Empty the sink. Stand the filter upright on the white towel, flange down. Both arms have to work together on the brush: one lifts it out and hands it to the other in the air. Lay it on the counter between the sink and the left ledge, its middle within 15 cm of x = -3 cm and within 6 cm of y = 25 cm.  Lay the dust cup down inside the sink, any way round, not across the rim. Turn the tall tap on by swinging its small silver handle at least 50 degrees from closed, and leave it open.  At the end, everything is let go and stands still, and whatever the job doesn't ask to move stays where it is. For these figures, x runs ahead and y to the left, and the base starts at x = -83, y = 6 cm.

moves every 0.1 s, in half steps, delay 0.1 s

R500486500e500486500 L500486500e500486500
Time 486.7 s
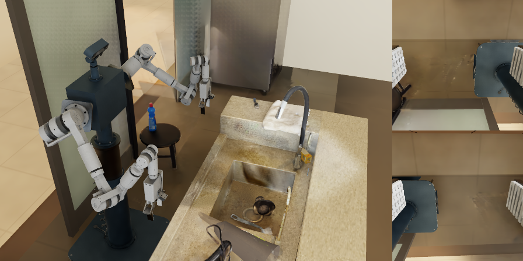C535 R454813547498600497464497407082e413788549 L514812752501600499464499407083e494791782 E500534

R501474504e501472502 L500472500e499472503
R503468503e498464505 L503468501e493466503
R502464506e498460505 L500464500e493462503
R503468503e494462507 L502466499e489462504
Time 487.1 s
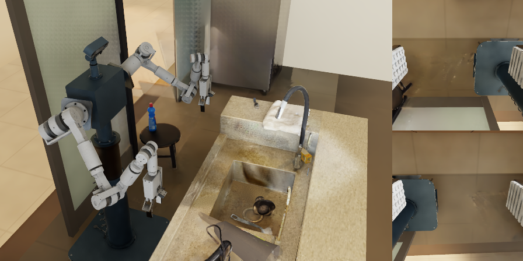C535 R454808547498600497464497407082e414784549 L514807752501600499464499407082e495787781 E500534

R503466503e494458507 L503464501e487460505
R501466504e496460506 L500464500e491462504
R501464504e500462504 L500464500e494462502
R503466503e496462506 L502466499e491464504
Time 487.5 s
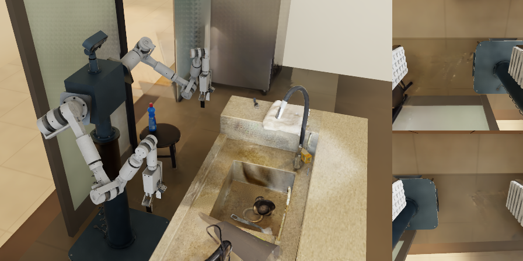C535 R454801547498600497463497407082e414777549 L514800752501600499464499407082e495780781 E500534

R502464506e496460506 L500464500e491462504
R504464505e498462505 L501464502e493462503
R504468505e494462507 L502466499e489464504
R501466504e494460507 L500464500e489460504
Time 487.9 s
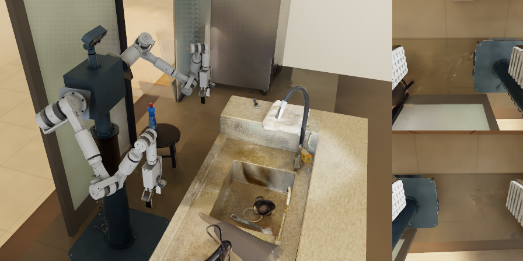C535 R454794547499600497463497407082e414770549 L514793752501600499464499407082e495773781 E500534

R501466504e498462505 L500466500e493462503
R503466503e494460507 L502466499e489462504
R501464504e494458507 L501464502e489460504
R502464506e496460506 L501464502e491462504
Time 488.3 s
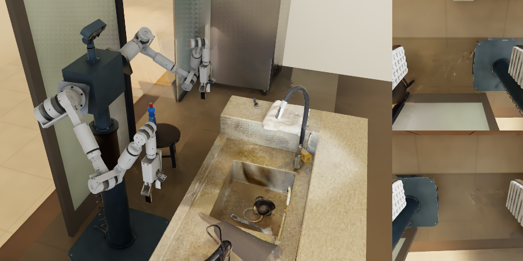C535 R454787547499600497464497407082e414763549 L514786752501600499464499407082e495766781 E500534

R503468503e492460507 L502466499e486462503
R503466503e492458507 L502464499e486460503
R501466504e496460506 L500464500e491462504
R501468504e491462510 L502466499e484462504
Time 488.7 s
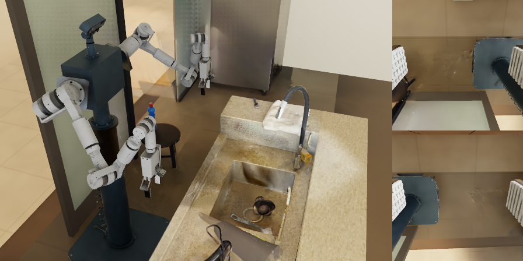C535 R454780547498600497463497407082e414756549 L514779752501600499464499407082e495759781 E500534

R502464506e493456509 L500464500e484460504
R502466506e494458507 L500464500e489460504
R501466504e498462505 L501464502e493462505
R501478504e501478504 L501478502e497478503
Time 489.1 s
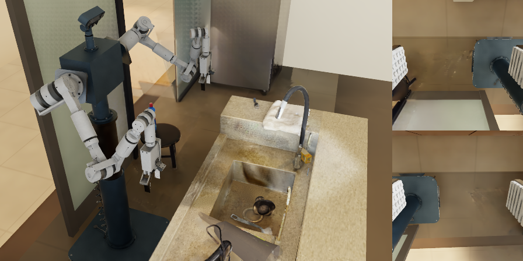C535 R454773547498600497463497407082e413749549 L514772752501600499464499407082e494752781 E500534

R503496503e495492504 L502496499e493492503
R503500503e493494505 L502500499e489496504
R501502504e494496507 Le489496504
R501500504e494496507 Le489496504
R503500503 Le489496504
R503500503 Le488496502
Le490496502
Le490496502
Le490496502
B505498500
B509496500
B514494501
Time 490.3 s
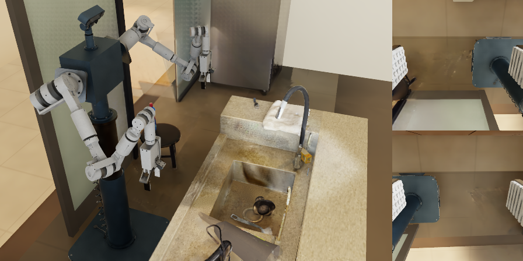C535 R455772547499600497463497407082e414747548 L515770752501600499464499407082e495751781 E500534

B516492501
B517491501
B517491500
B516491500
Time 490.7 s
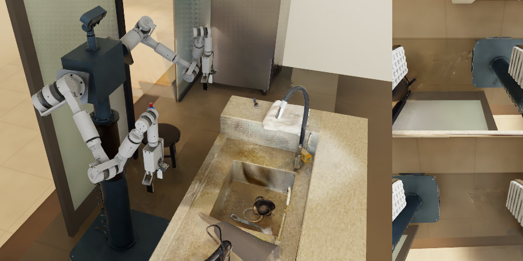C535 R458772543499600497463497407082e417747545 L518770748501600499464499407082e498751778 E500534

B516492501
B516492501
B516492501
B517492501
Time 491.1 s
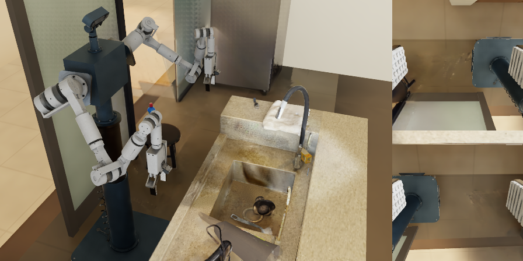C535 R461772540499600497463497407082e421747542 L521770745501600499465499406082e502751775 E500534

B517492501
B517492500
B517491500
B516491501
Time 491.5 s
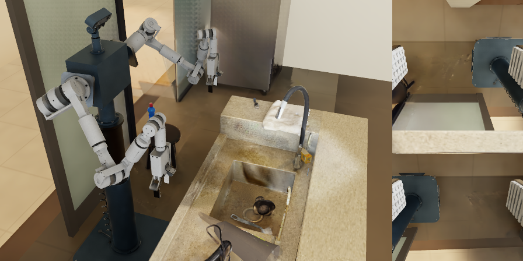C535 R465772536499600497464497407082e424747538 L525770741501600499465499406082e505751771 E500534

B516491501
B516492501
B516492501
B517492500
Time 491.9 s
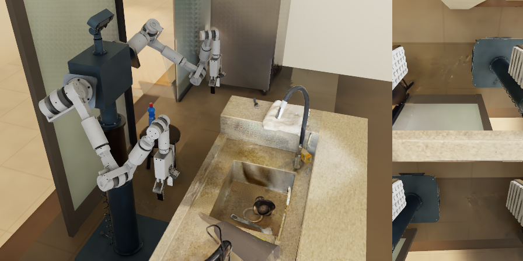C535 R469772532499600497464497407082e428747534 L528770737501600499465499406082e509751767 E500534

B517492500
B517491501
B516491501
B516491501
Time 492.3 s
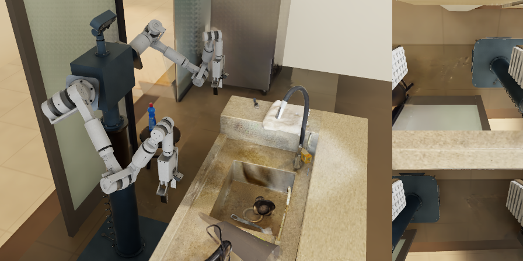C535 R472772529499600497464497407082e432747531 L531770734501600499465499406082e512751764 E500534

B516492500
B517492500
B517492501
B517492501
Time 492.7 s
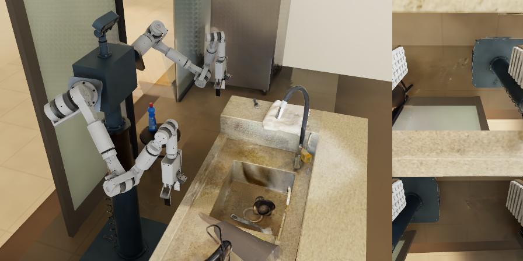C535 R475772526499600497464497407082e435747527 L535770731501600499465499406082e515751761 E500534

B516491501
B516491501
B516491501
B517492500
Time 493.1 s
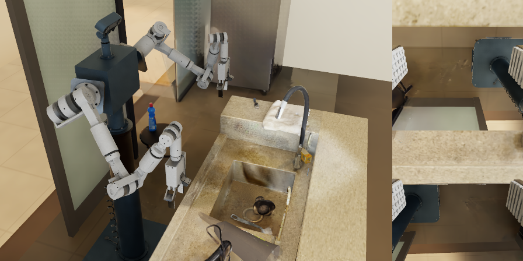C535 R479772522499600497464497407082e439747524 L538770727501600499465499406082e518751757 E500534

B517492500
B517492501
B516492501
B516492501
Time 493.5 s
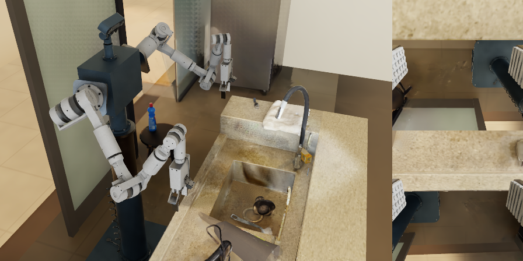C535 R483772519499600497464497407082e442747520 L541770724501600499465499406082e522751754 E500534

B516492500
B516492500
B517491501
B517491501
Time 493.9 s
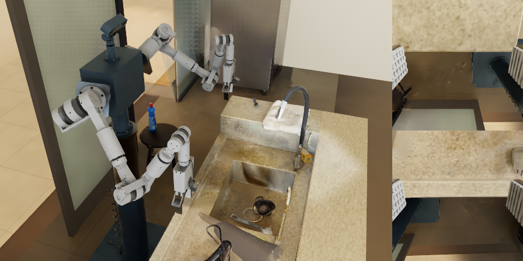C535 R486772515499600497464497407082e446747517 L545770721501600499465499406082e525751750 E500534

B517491501
B516492501
B516492500
B516492500
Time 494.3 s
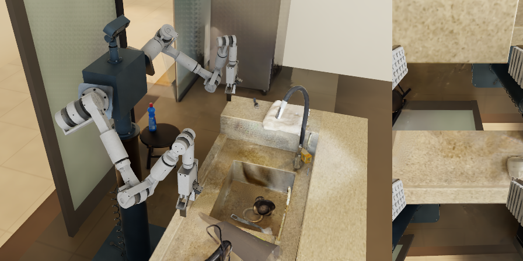C535 R490772511499600497464497407082e450747513 L548770717501600499465499406082e528751747 E500534

B516492501
B517491501
B517491501
B517491500
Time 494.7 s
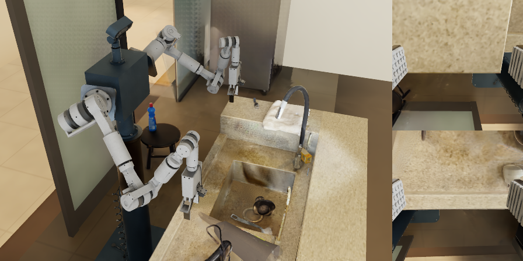C535 R493772508499600497464497407082e453747510 L551770714501600499466499406082e531751743 E500534

B516492500
B516492501
B516492501
B516492501
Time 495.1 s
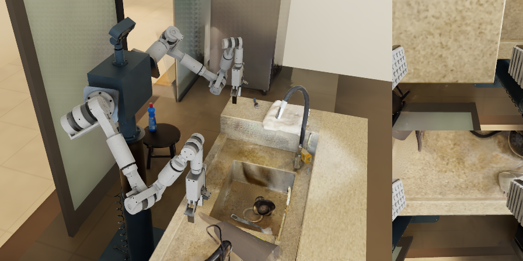C535 R497772505499600497464497407082e457747506 L555770710501600499466499406082e535751740 E500534

B517491501
B517491501
B517491500
B517492500
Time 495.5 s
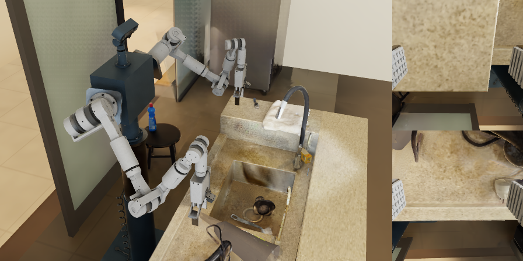C535 R501772501499600497465497407082e460747502 L558770707501600499466499406082e538751736 E500534

B516492501
B516492501
B516492500
B512494500
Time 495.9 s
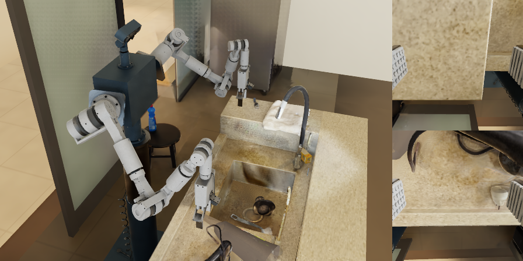C535 R504772497499600497465497406082e464747499 L561770703501600499466499406082e541751733 E500534

B508496500
hold
hold
hold
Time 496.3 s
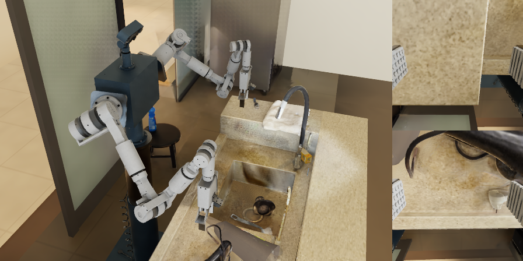C535 R506772496499600497465497406082e466747497 L563770701501600499466499406082e543750731 E500534

hold
L498500471497506499500
L498500443495514498500
L498498413492520496500e512484481
L497498393492524495500e516478473
L498500388492526495500
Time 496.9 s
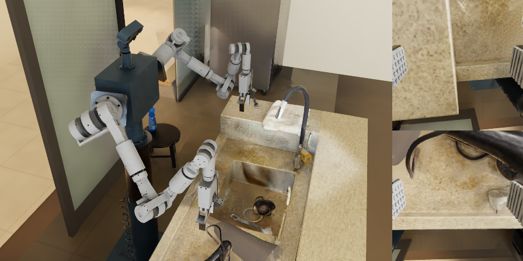C535 R506772496499600497465497406082e466747497 L563770687503600493455495411082e544749727 E500534

L499502386492526495500
L503510384490530491500
L506518387490532489500
L511534394490534489500
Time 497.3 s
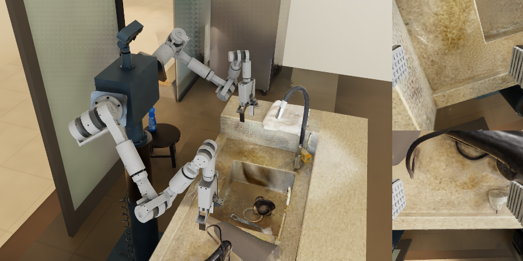C535 R506772496499600497465497406082e466747497 L563772662507599485437492423082e545747718 E500534

L516544396489536487500
L521554405491536486500
L523562411490536484500
L524566413488536483500
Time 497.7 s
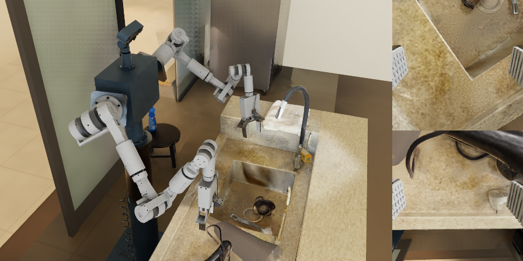C535 R506772496499600497465497406082e466747497 L568781639512596473417494445082e543749714 E500534

L524568415490538484500
L526570414490538484500
L526570414490536484500
L523578422490532484500
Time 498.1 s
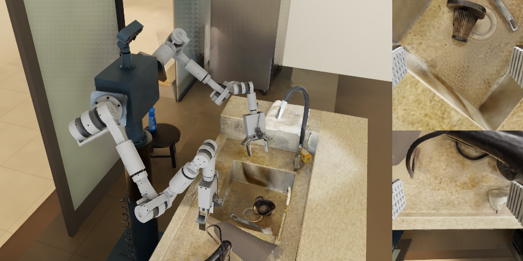C535 R506772496499600497465497406082e466747497 L574796619514591461404502472082e540753713 E500534

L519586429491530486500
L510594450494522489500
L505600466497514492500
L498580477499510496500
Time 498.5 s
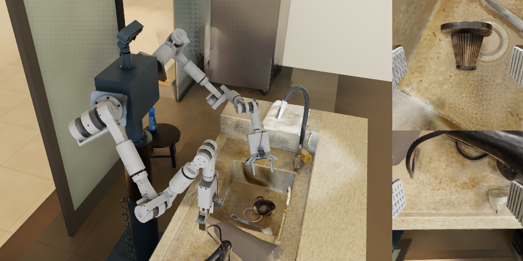C535 R506772496499600497465497406082e466747497 L578817604514586452401512492082e535757709 E500534

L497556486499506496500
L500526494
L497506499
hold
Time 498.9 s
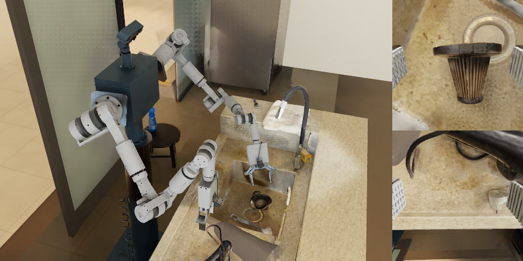C535 R506772496499600497465497406082e466747497 L578825602514586451401513495082e532759708 E500534

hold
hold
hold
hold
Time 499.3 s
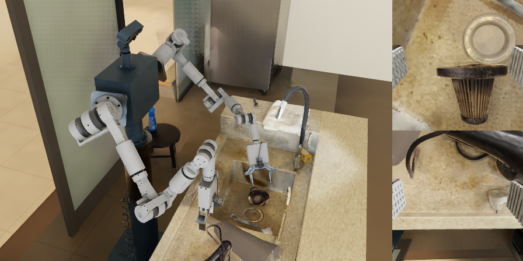C535 R506772496499600497465497406082e466747497 L578825602514586451401513495082e532759708 E500534

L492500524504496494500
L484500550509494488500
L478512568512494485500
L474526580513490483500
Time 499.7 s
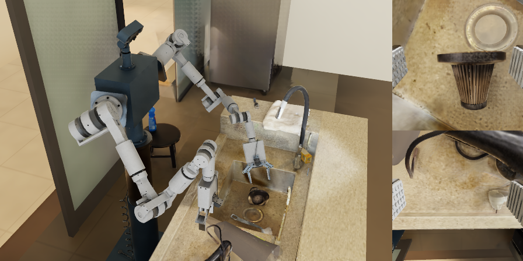C535 R506772496499600497465497406082e466747497 L576825609521587455402520493082e529762713 E500534

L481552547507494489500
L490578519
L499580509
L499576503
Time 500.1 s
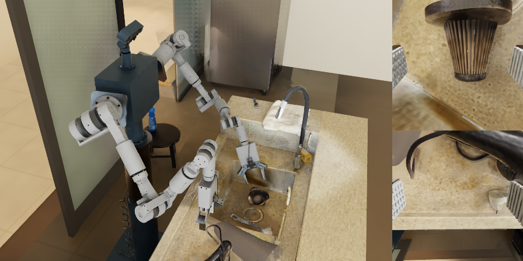C535 R507772496499600497465497406082e466747497 L574837618528587459404527490082e523767719 E500534

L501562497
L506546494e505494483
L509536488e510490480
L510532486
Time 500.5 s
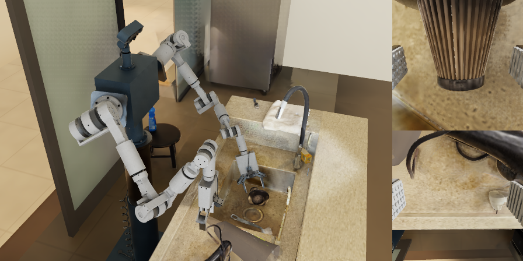C535 R507772496499600497465497406082e466747497 L574850617528587460404526490082e521768717 E500534

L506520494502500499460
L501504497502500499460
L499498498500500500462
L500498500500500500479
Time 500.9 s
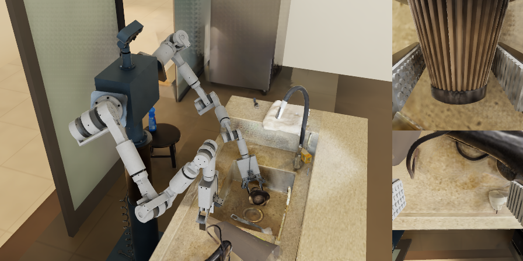C535 R507772496499600497465497406082e466747497 L575853616528587460404527490056e521768714 E500534

L500500500500500500479
L500500500500500500479
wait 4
L498470501
L495442504
L496412508
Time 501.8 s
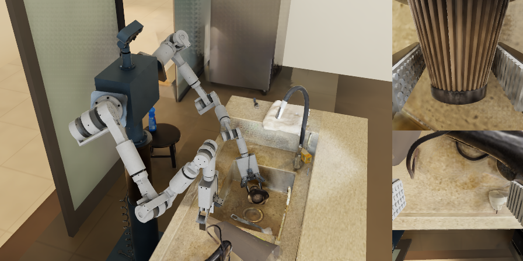C535 R507772496499600497465497406082e466747497 L574849616528588461404526491056e522767715 E500534

L497392510
L499384515509504495490
Re492494484 L498386524517508489490
Re491492482 L499388532527510482490
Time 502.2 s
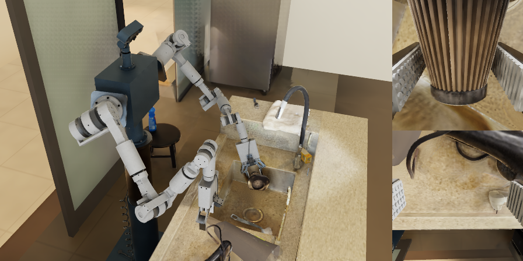C535 R507771496499600497465497406082e466747497 L573827620530589465405529494056e529763717 E500534

R499500496 L499388539536514476490
R516506526499502496500 L500388540540516475490
R533512552497504492500 L500388542542516474490
R549520578498504488492 L506390545542516474490
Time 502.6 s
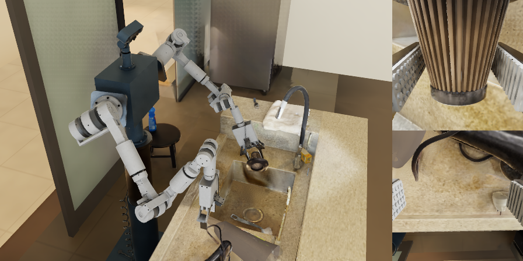C535 R509773499500600496464497407082e466748499 L573803630542590488411544513056e538753709 E500534

R561524597496506484492e515520560 L511392547542516474490
R563524605496508484490e514518563 L520402556542516476490
R565524602496506484500 L530408566543514478490
R564526605498506484500 L542420574542512481490
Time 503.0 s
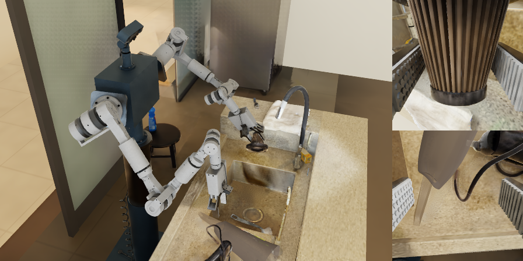C535 R522777518512599492457498410072e470752513 L576782642558581511423550540056e545741700 E500534

R562526605499506485500 L551432577541510483490
R562528607497506486493 L560444584539508486490
R563528609496506484493 L564450588538506488490e536450540
R563528609498506484490 L566456589538506488490
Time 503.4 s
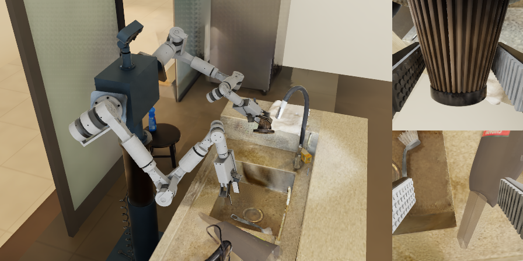C535 R537783539523596487452500413067e472755530 L588768660568567529432542560056e552731703 E500534

R562532607499506485500e506496551 L568456588538506488490
R560550600499506485495e498500537 L567458591536504489490
R555566586496506484500 L567458591536504489490
R543588561499508485500 L566468589536504489490
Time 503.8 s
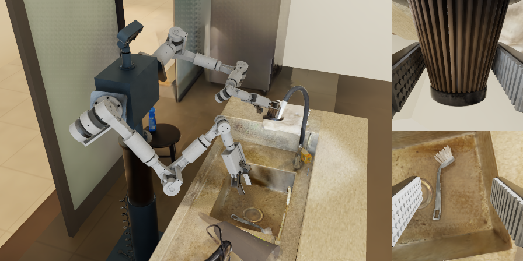C535 R552790559536592482447504415059e472756542 L602759680574551544438528574057e558722713 E500534

R530606540502506487500e474524492 L567480586535504490490
R517590524501504491500e485514471 L563498575529504492490
R509566512501504496500 L560512566523502494490
R503536508 L558526560522500496490
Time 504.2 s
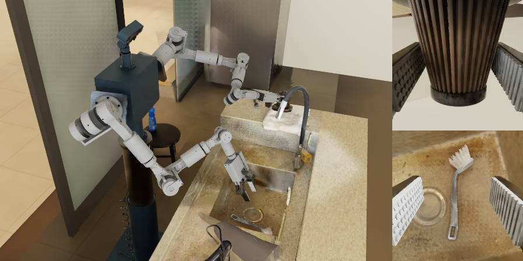C535 R559808566543587479445507417058e468760544 L616756696579534550443514581057e560717725 E500534

R494516506e511490471 L556532556520498497490
R494510506e517486464 L544528546516498496490
R497506503 L534522536512500498490
R495508504 L518512519
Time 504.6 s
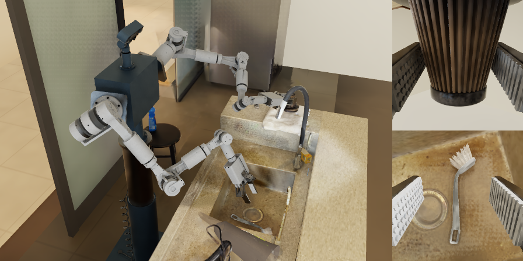C535 R560810566544587478444508418058e468759541 L627762706580525555443505582057e560718729 E500534

R493508505 L503502508
R497506503
hold
hold
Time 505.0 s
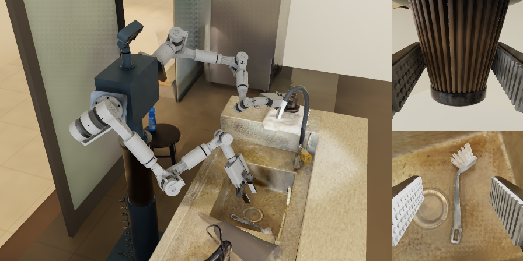C535 R560811567544588479444509418058e469759540 L629764708580524555443503582057e560718731 E500534

hold
hold
hold
L500510500
L500520500
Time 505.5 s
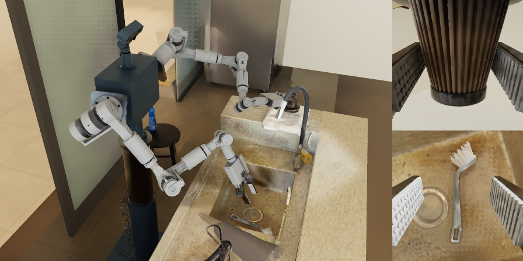C535 R559811567543588479443509418058e469759540 L629764708580524555443503582057e559719730 E500534

L500522500
L500524500
L498524501
L498522501
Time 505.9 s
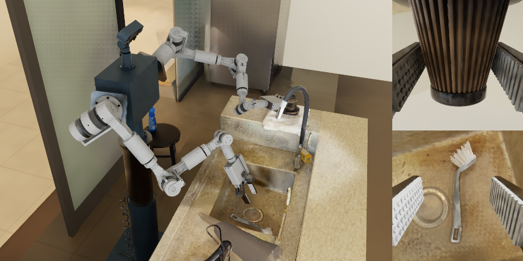C535 R559811567543588479443509418058e469759540 L629768708580524555443503582057e559721730 E500534

L500512500
hold
hold
hold
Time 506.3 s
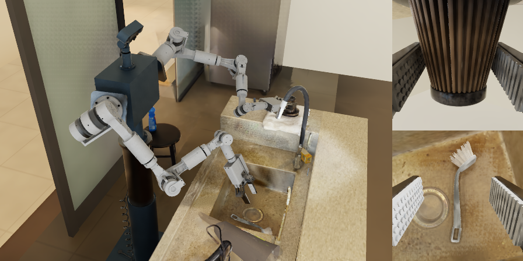C535 R559811567543588479443509418058e469759540 L629770708580524555443503582057e558722729 E500534

L500500500500500500524
L500500500500500500524
L500500500500500500522
L500500500500500500508
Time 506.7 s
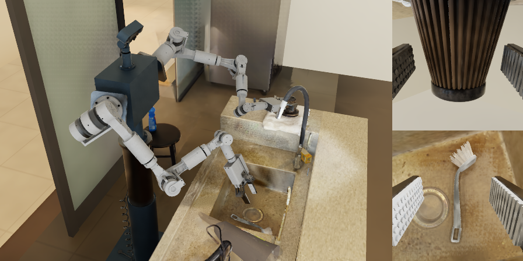C535 R559811567543588479443509418058e469759540 L629770708580524555443503582075e558722729 E500534

hold
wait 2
R492526507502498506500 L483486489
R485554516506498511500 L467474478
R478578521509500514491 L459472470
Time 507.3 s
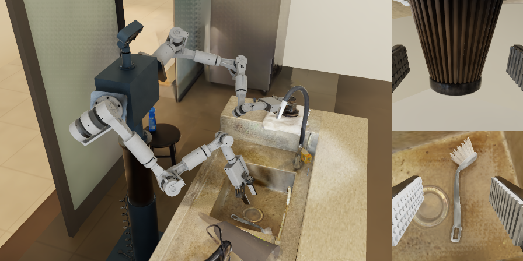C535 R559814568542589481444509418058e468759540 L626769707580523555443502582079e558722728 E500534

R471596525511500517491e497500499 L459468468
R470600528511498517488e503496497 L459466468
R472596523511498517500 L456466467
R477586519510500516493 L462472471
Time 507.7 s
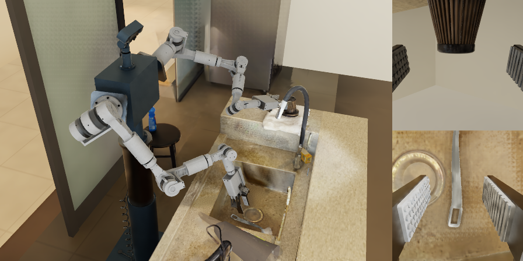C535 R553835573530595489443508418046e467760542 L617762701580523556442503582079e559721724 E500534

R480578520509500514495 L470476475
R488558513505500509500 L484488486
R497544503e517484500 L498496494
R503538501e521480499
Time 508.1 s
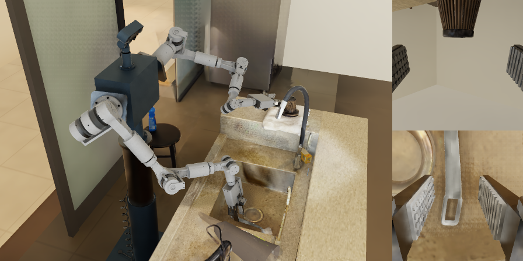C535 R550851577522597494443509419040e468759545 L611758697580523555443503582079e559721720 E500534

R508532499
R501518497501500502460
R500502500501500502460
R501498502500500500472
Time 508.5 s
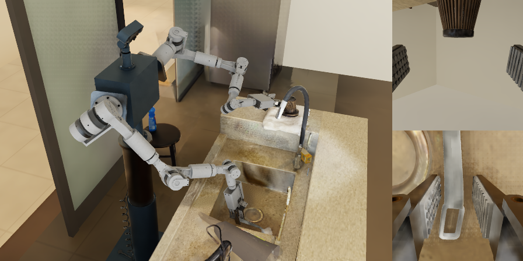C535 R551856576522597494443508418024e471756545 L612758696580523555443503582079e559721720 E500534

R498498501500500500481
R500500500500500500481
R500500500500500500481
hold
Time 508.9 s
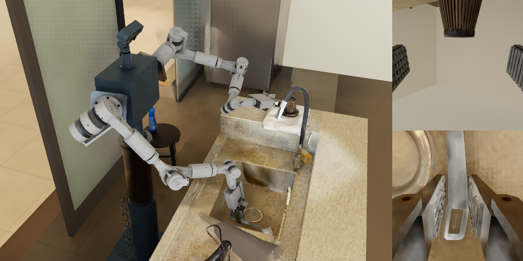C535 R551855576522597494443508419020e471756545 L612758696580523555443503582079e559721720 E500534

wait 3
R501468502500496500490 L479498482484498510500
R501438504500492500490 L457496464471496521500
R506408504498488501490 L434494441454496532500
R506388506499484503490 L418492426442494540500
R506382511500472500490 L415492412439494543500
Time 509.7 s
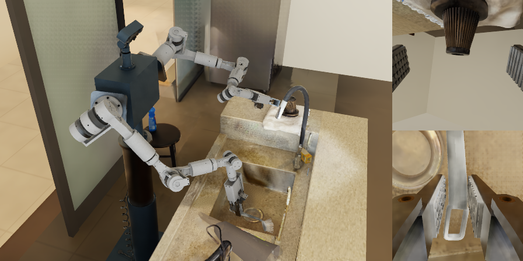C535 R550841578520598495448507415020e472755541 L601758688571552548438512578079e559720718 E500534

R505382515500462500490e534460458 L413500408440494545500
R502402518500452500490e534456460 L418508404440490547500
R503418520499442498490 L423514400445488548500
R499436522499442498490 L429522398449490548500
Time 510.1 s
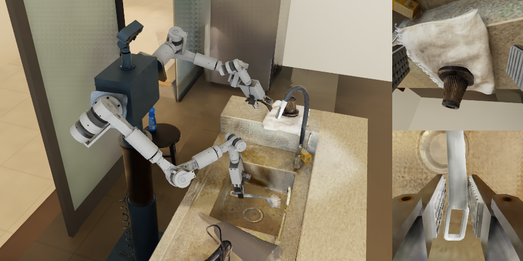C535 R550818582520598503479507402020e478747534 L582759668543588520427521565079e558723713 E500534

R497446522501442497490 L435528396451488547500
R495454521502442499490 L438532399455486546494
R495460521500442500490 L440534398457488545494
R496462523502442499490 L441536402457488545492
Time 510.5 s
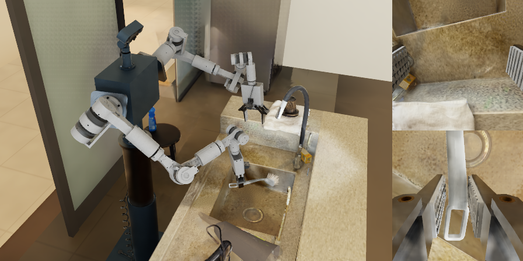C535 R548807588517598512525508404020e482741529 L568765644509599487415515551076e554731709 E500534

R496462523501442497490 L444534403459488545500
R493462522501442497490 L457528428470492534500
R495462521500442500490 L470520451479494525500
R495464521500444500490 L484510478490496512500
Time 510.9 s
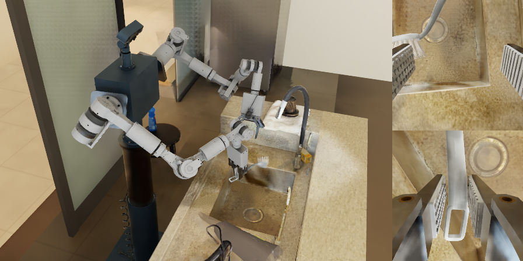C535 R547799593510598520566508425020e486734529 L558771626484590461409502542072e548742709 E500534

R496464523502444499490 L495502498
R496472518502456499490
R497480514500470500490
R498488507500484500490
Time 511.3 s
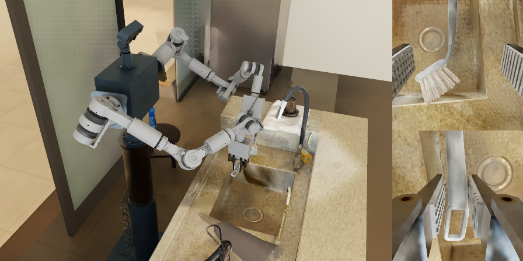C535 R546793597502597523589508455020e490727531 L556772624481589458409500541072e547744710 E500534

R501496502
hold
hold
L496522489503498503486
L490544478504496505486
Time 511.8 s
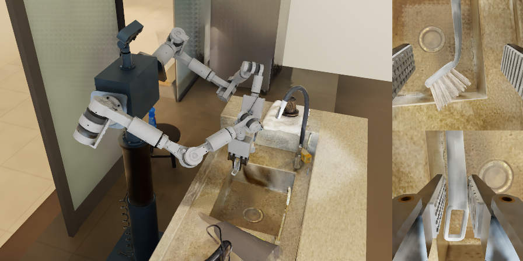C535 R545792598501597523591508459020e491726532 L556774623480589458409499541067e546745709 E500534

L487552475502496506478
L485556476502496506491
L486548479501498504492
L489538483
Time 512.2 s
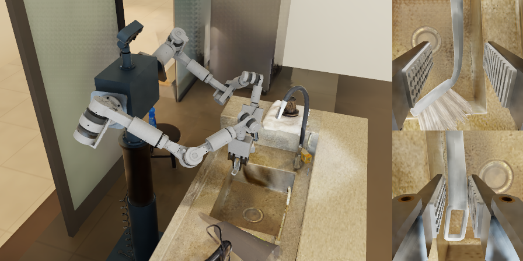C535 R545792598501597523591508459020e491726532 L554783618479588458408496538044e543748707 E500534

L491532486
L491532486
L494518494502500499460
L497504499502500499460
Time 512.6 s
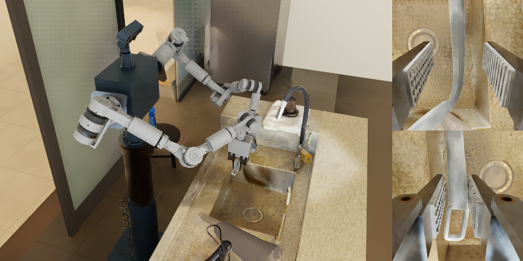C535 R545792598501597523591508459020e491726532 L552791615479589459408495538032e540751706 E500534

L499500498500500500468
L500500500500500500488
L500500500500500500488
L500498500500500500488
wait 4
R501498502500500500526
R500498500500500500526
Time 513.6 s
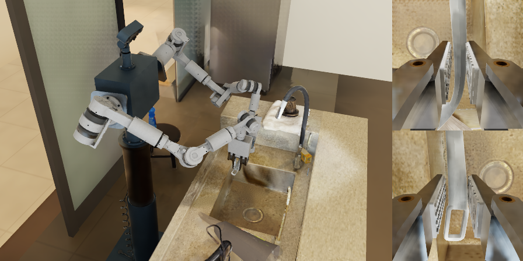C535 R545792598501597523591508459020e491726532 L552791615479589459408496538012e540751706 E500534

R500500500500500500524
R500500500500500500508
hold
hold
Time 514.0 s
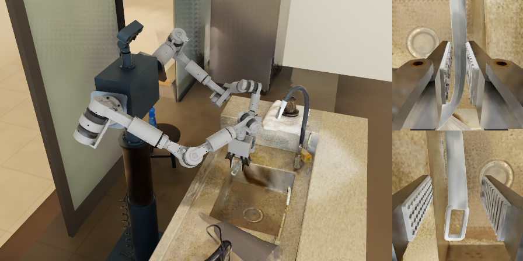C535 R545792598501597523591509459044e491725532 L552791615479589459408496538012e540751706 E500534

hold
R496474484500500500509
R493448469500500500509
R490446448499516498515
R482452432499532498511
R479478429500546500507 L508500516500484500490
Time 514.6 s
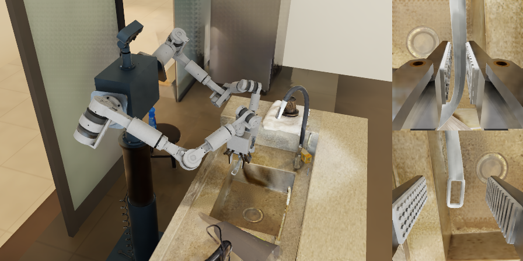C535 R543782590504597523587508451055e490724525 L552791615479589459408496538012e539752707 E500534

R479502429498558501500 L518500532502468499490
R476510432498560501500 L526502548504456499490
R478510434500558500500 L532502559504446499490
R478508434500558500500e462544467 L531502561504444499490
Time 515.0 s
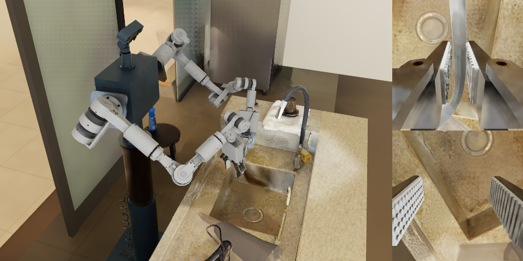C535 R538781575512598519558508419058e484731512 L556791622491590457401496511012e537756712 E500534

R476510434499560503500e463546475 L531502561503446497490
R475510437501560502500 L530502559503446497490
R474510433500560500500 L531502561504444499490
R474512435498558501500 L530502559504446499490
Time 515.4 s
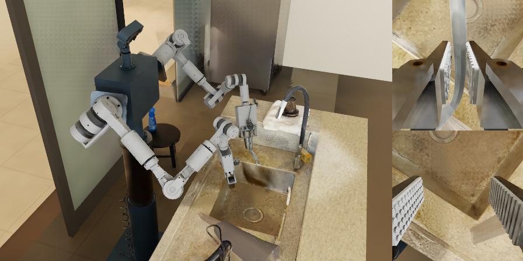C535 R533783561518598511515509401058e476739505 L564791636512591460405498468012e531762720 E500534

R477510436498558501500 L529502557504446499490
R474512435500560500500 L529508557504444499490
R472514434500560500500 L530514559503444497490
R467522431501558497500 L531532555501448496490
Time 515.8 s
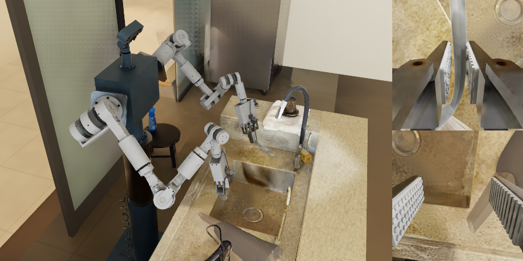C535 R528786546521598501468508405058e469745501 L572792649529591471429501430012e526766722 E500534

R463530428502558495500 L527548552499450496490
R463530439503544497500 L523566545497460497490
R471526455503532497500 L517578530496472495490
R485516476501518497500 L511568524497480497490
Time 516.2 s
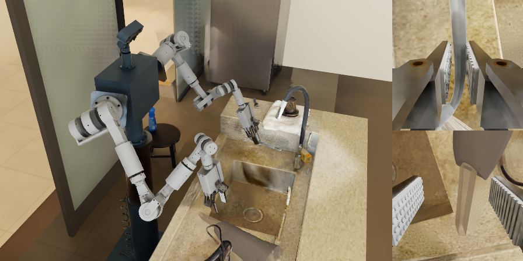C535 R521791533523597495436511424058e459752497 L578802658541589481456501410012e518771726 E500534

R494504496 L506552517497486499490
L502528512499492498490e490502519
L497508503e502496512
hold
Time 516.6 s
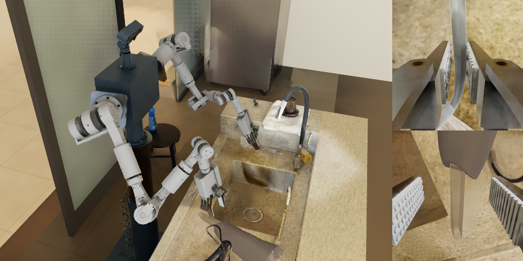C535 R519793531523597494432512428058e456754496 L580812661544588484465500406012e511774730 E500534

hold
hold
L500510500
L500520500
L499524503
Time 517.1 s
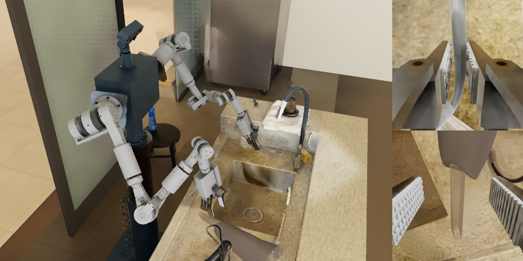C535 R519793531523597494432512428058e456754496 L580813661544588483464500407012e511774730 E500534

L499522503
L500522500
L500524500e503496514
L498512501e506496511
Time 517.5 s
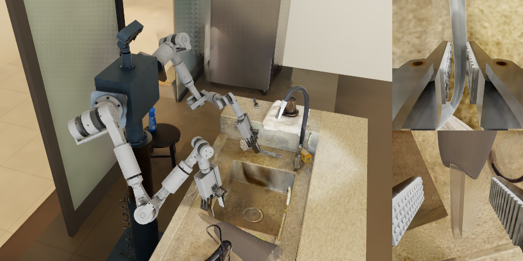C535 R519793531523597494432512428058e456754496 L580818661544588483464500407012e509775732 E500534

L499502504
hold
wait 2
L500500500500500500523
L500500500500500500523
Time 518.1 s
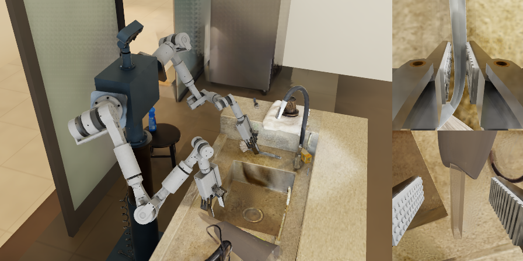C535 R519793531523597494432512428058e456754496 L580819661544588483465500406012e510775733 E500534

L500500500500500500521
L500498500500500500506
hold
hold
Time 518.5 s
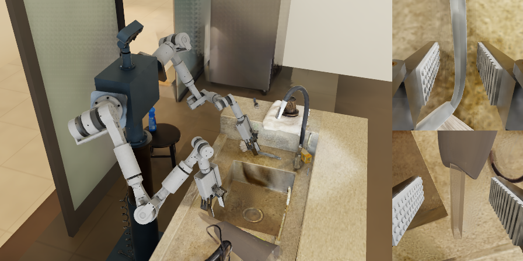C535 R519793531523597494432512428058e456754496 L580819661544588483465500406033e510774733 E500534

hold
R495524508 L494476502
R489548517 L487450505
R484562521501500502492 L492434501
R485566523501500502492 L497424497499498496500
R493558515500500500493 L529426479495494485500
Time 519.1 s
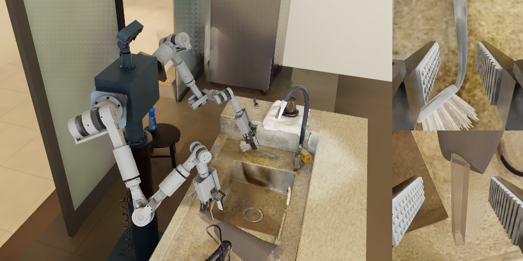C535 R518802534524597494432512428053e451758497 L577809663544588484465501406033e513773731 E500534

R498548507 L557434463492494477500
R503544501e485504495 L574444458490492474500
R508544497e488500491 L583452453492490471500
R507540495 L580458456492490473500
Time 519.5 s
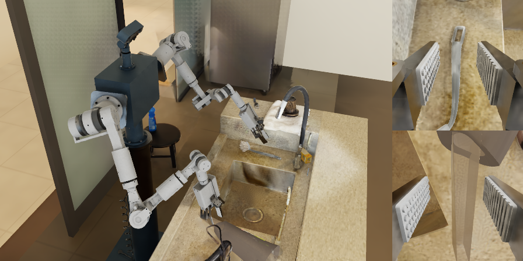C535 R519813536525597494432513428048e447762499 L591795656560578483471501404033e518771726 E500534

R508538497 L575458456493490475500e529482479
R502522499 L556470467495492481500e527482486
R498504501 L538478476497496486500
R500500500500500500460 L519488489498498494500
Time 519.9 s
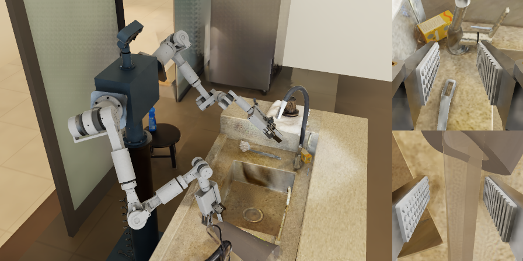C535 R520819534524597493432512428048e445763498 L606787647574565483478500402033e523768722 E500534

R500500500500500500460 L503498497
R500500500500500500462
R500500500500500500480
R500500500500500500480
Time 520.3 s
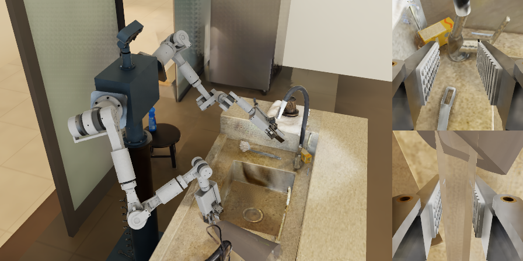C535 R520819535524597493432512427021e445763499 L606787647575565484478500402033e523768721 E500534

R500498500500500500480
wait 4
R495478504497500503490
R489456510496500506490
R490448525493498505490
R488450536492498507490
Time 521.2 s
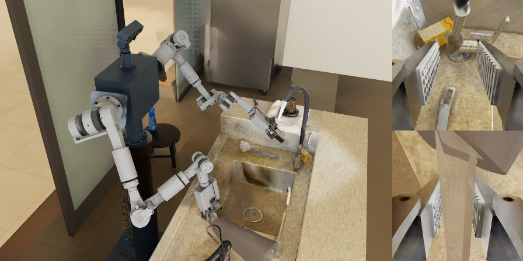C535 R516814536520598491431507428021e449761501 L606787646575565484478500402033e523768721 E500534

R485462559491494510490
R485472576489492510490
R496480582493480509490
R509488584498468507490
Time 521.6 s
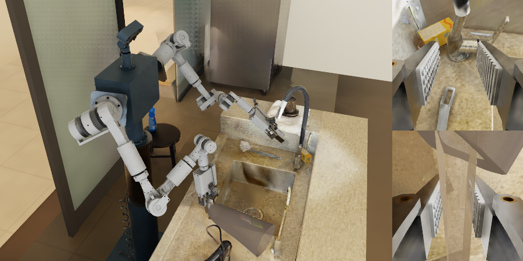C535 R513807549513598484435496424021e461758511 L606787646575565484478500402033e523768721 E500534

R517494570502462506490
R520496561504462505490
R521498548503464503490
R524500538503462501490
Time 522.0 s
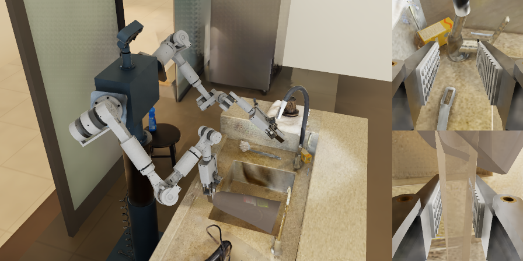C535 R516806563512599489459495409021e468755518 L606787646575565484478500402033e523768721 E500534

R523502528503462501490
R525502521503464501490
R526504514502464499490
R525504510502462499490
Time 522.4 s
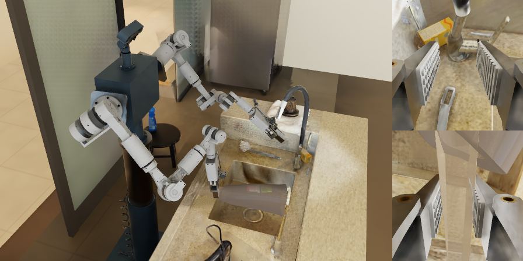C535 R521807569514599495487497401021e471751518 L606787646575565484478500402033e523768721 E500534

R525504506502462499490
R527506503502464499490
R527506499504464499490
R526506497503464497490
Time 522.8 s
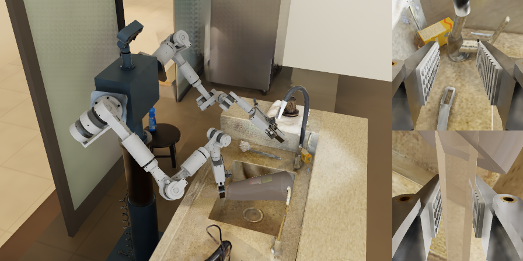C535 R527809571515599502517499402021e473748514 L606787646575565484478500402033e523768721 E500534

R526506495501464497490
R527506492501464497490
R528506494504464499490
R528508494504464499490
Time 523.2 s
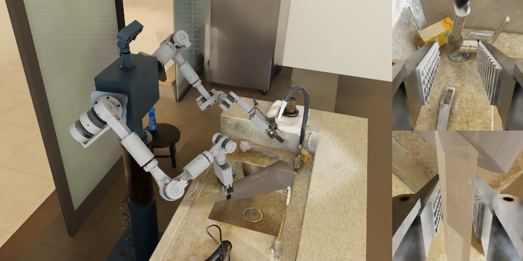C535 R533810570515598508545500411021e474745510 L606787646575565484478500402033e523768721 E500534

R528506494501464497490
R528506494501462497490
R524506496504468499490
R519504495502476499490
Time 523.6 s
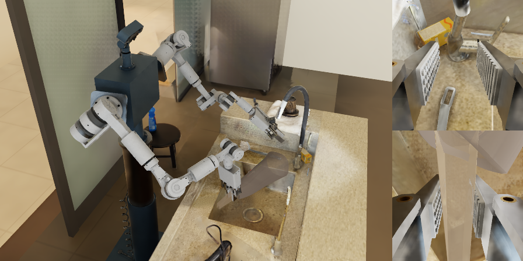C535 R539812569514598515569501428021e475742508 L606787646575565484478500402033e523768721 E500534

R512500498500488500490
R504498501
Re495508504
Re494508502
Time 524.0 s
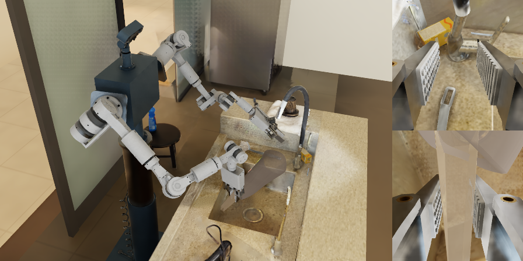C535 R541812569512598516574502433021e476740508 L606787646575565484478500402033e523768721 E500534

hold
hold
hold
hold
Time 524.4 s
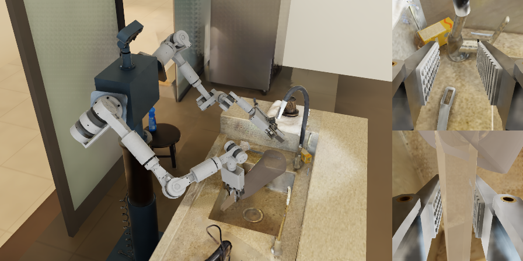C535 R541812569512598516574502433021e476741509 L606787646575565484478500402033e523768721 E500534

hold
hold
R500528500
R501554502501498497490
R499566503
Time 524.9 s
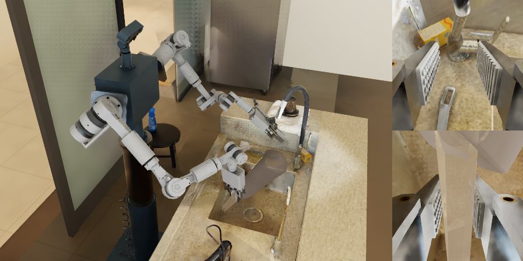C535 R542815569514598517575501434021e475743510 L606787646575565484478500402033e523768721 E500534

R497574499
R496576501
R497576503
R499576503
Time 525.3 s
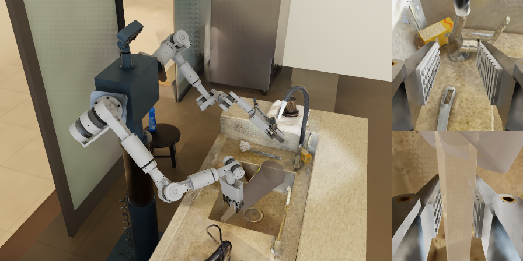C535 R542832569514598517575501434021e471749512 L606787646575565484478500402033e523768721 E500534

R499574503503502501490e482532528
R496558501e484526525
R495544504
R499534503
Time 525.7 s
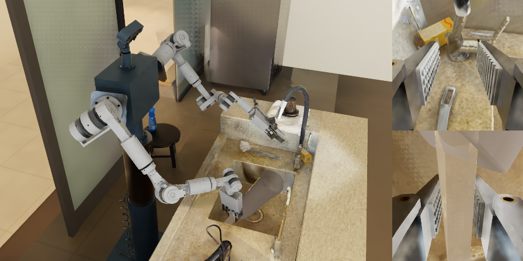C535 R541846569513598517575502433021e469754517 L606787646575565484478500402033e523768721 E500534

R499530503
R500528500
R498528501
R498516501
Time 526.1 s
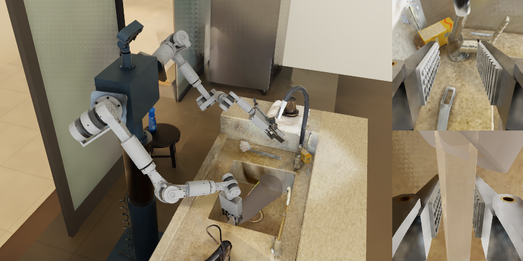C535 R541853569513598517575502433021e468755520 L606787646575565484478500402033e523768721 E500534

hold
hold
hold
R501498502500500500530
R500498500500500500530
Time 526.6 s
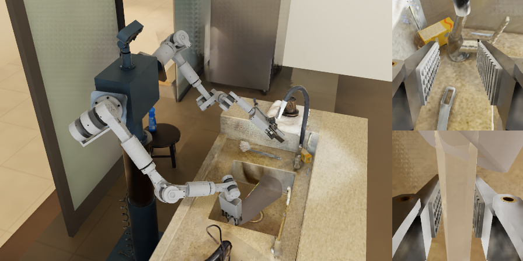C535 R541854569513598517575502433021e468756521 L606787646575565484478500402033e523768721 E500534

R500498500499500498527
R500500500500500500510
hold
hold
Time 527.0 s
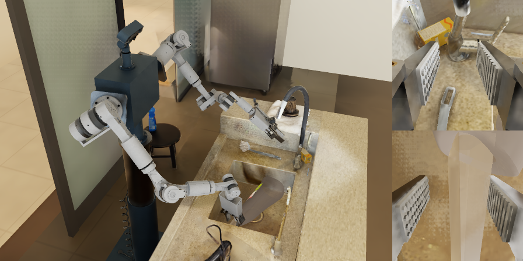C535 R542854570514597518575502434048e468756521 L606787646575565484478500402033e523768721 E500534

hold
R499468498 L518508481501500496490
R499438496 L537518461500500494490
R499420492 L546524451499500492478
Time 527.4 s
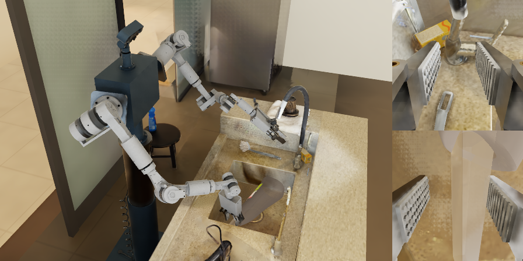C535 R541849570513597518575502434048e468755519 L609788644576563483479500402027e524767719 E500534

R497412491 L551526448499500492488
R492406484499504496500 L547526453500502494482
R487404475499510496500 L545524460498500494493e522480477
R476398464499516498500 L540524475e522480486
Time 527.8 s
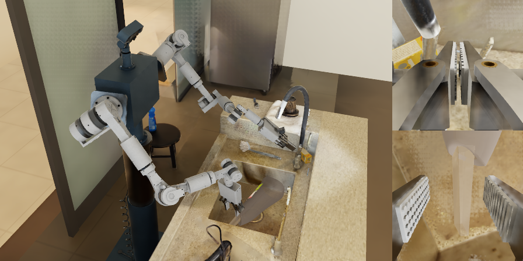C535 R539830568514597517573501432048e468751510 L619794633579559482478500402001e526765713 E500534

R469392454499520498500e482488451 L537520485
R470394451501520496500e482490456 L535520490
R469398456501520496500 L531520493
R478422463499516496500 L518510496
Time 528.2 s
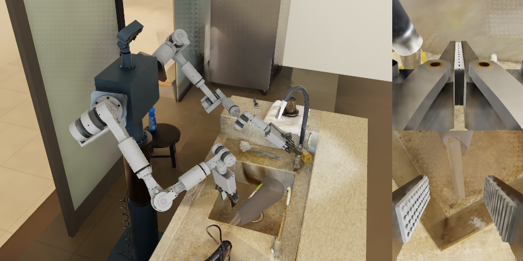C535 R533807559519597515562500421048e466748500 L628799630580558482478500402000e529762710 E500534

R487444475499510498500 L504502499
R493470488
R499494498 Le506496506
Le506494506
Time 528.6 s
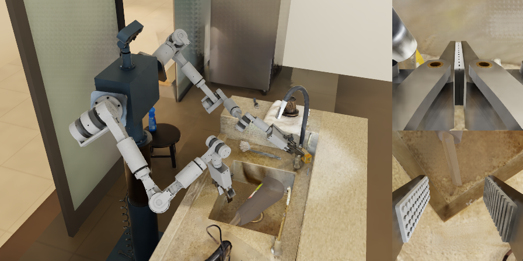C535 R529797554520597514557500418048e466745495 L629800629580558482478500402000e530761709 E500534

hold
hold
hold
L495504487500504500500
L490508474500506500500
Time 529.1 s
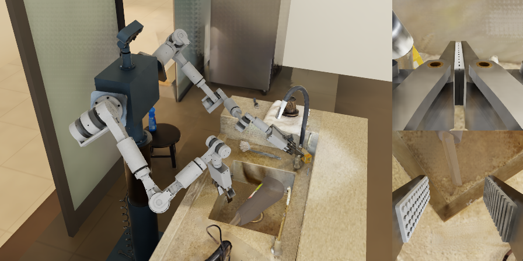C535 R529797554520597514557500418048e466745495 L628800629580558482478500403000e530760709 E500534

L490514474500510500500
L491520476500512500500
L491526482500512500500
L492528484502512499500
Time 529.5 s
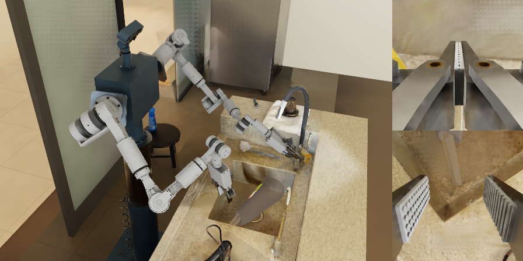C535 R529797554520597514557500418048e466745495 L627802623578557475470499405000e530761709 E500534

L493532488502512499500
L495532491500514500500e506498521
L497534497500512500500e509496524
L500534500500512500500
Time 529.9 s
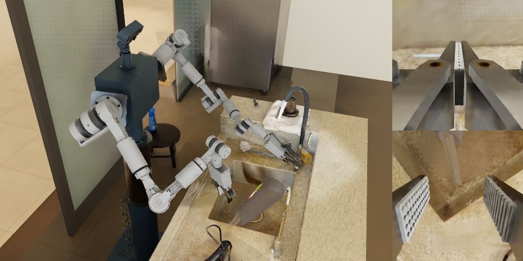C535 R529797554520597514557500418048e466745495 L625809619576557467460500408000e530761712 E500534

L501520502502506499500
L501504504
hold
hold
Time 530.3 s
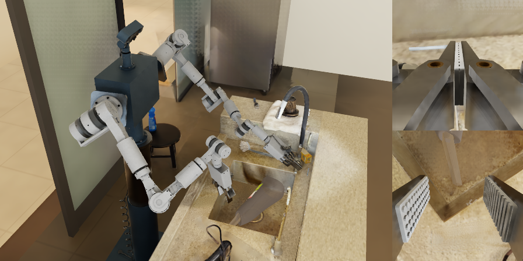C535 R529797554520597514557500418048e466745495 L626813620574557465457501410000e531761715 E500534

hold
L491476505
L483450512
L471442519499502504514
L458442524500502506509
L450448531503502508524
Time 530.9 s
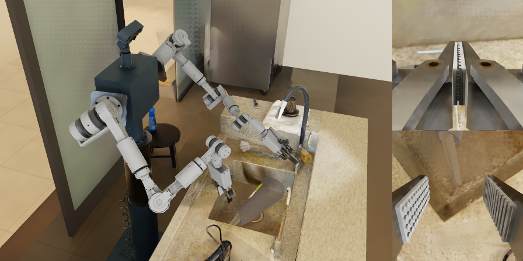C535 R529797554520597514557500418048e466745495 L620803623573559465456500410004e532761719 E500534

L440458534506502511517
L438458535507502512529
L438458535506502511519
L448462527503502509522
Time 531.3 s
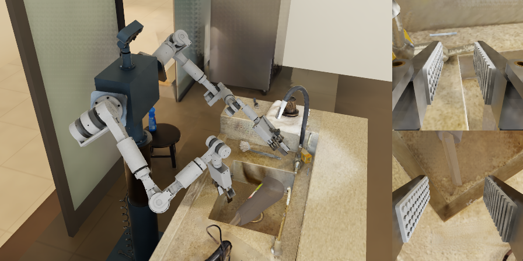C535 R529797554520597514557500418048e466745495 L607794630567566467455501410032e533760725 E500534

L461472521503502508512
L481484511501500504508
L496496501
hold
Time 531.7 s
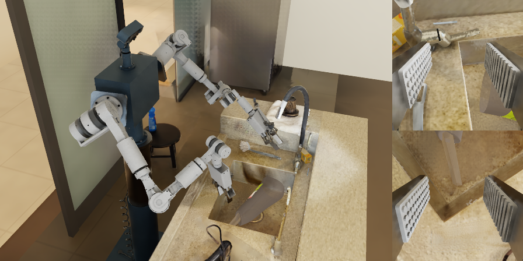C535 R529797554520597514557500418048e466745495 L600789634564570468455500411047e534759728 E500534

hold
hold
hold
hold
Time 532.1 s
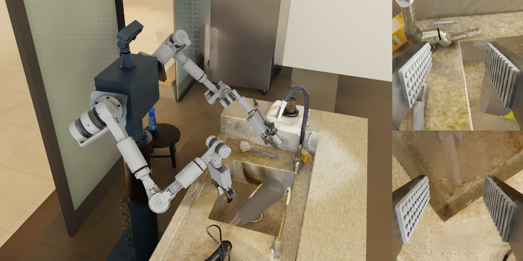C535 R529797554520597514557500418048e466745495 L600789634564570468455500411047e534759728 E500534

hold
hold
hold
hold
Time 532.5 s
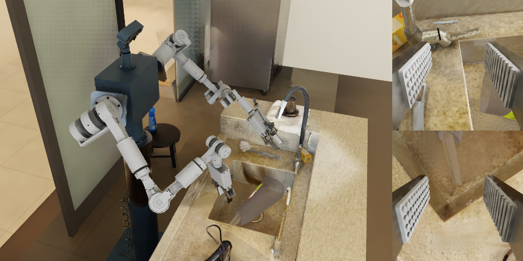C535 R529797554520597514557500418048e466745495 L600789634564570468455500411047e534759728 E500534

hold
hold
hold
hold
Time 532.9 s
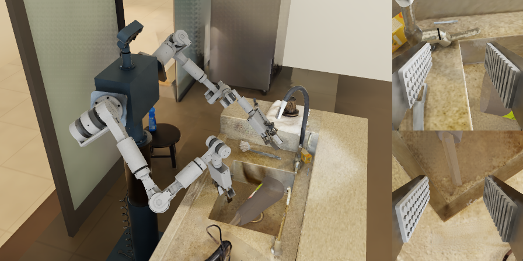C535 R529797554520597514557500418048e466745495 L600789634564570468455500411047e534759728 E500534

done
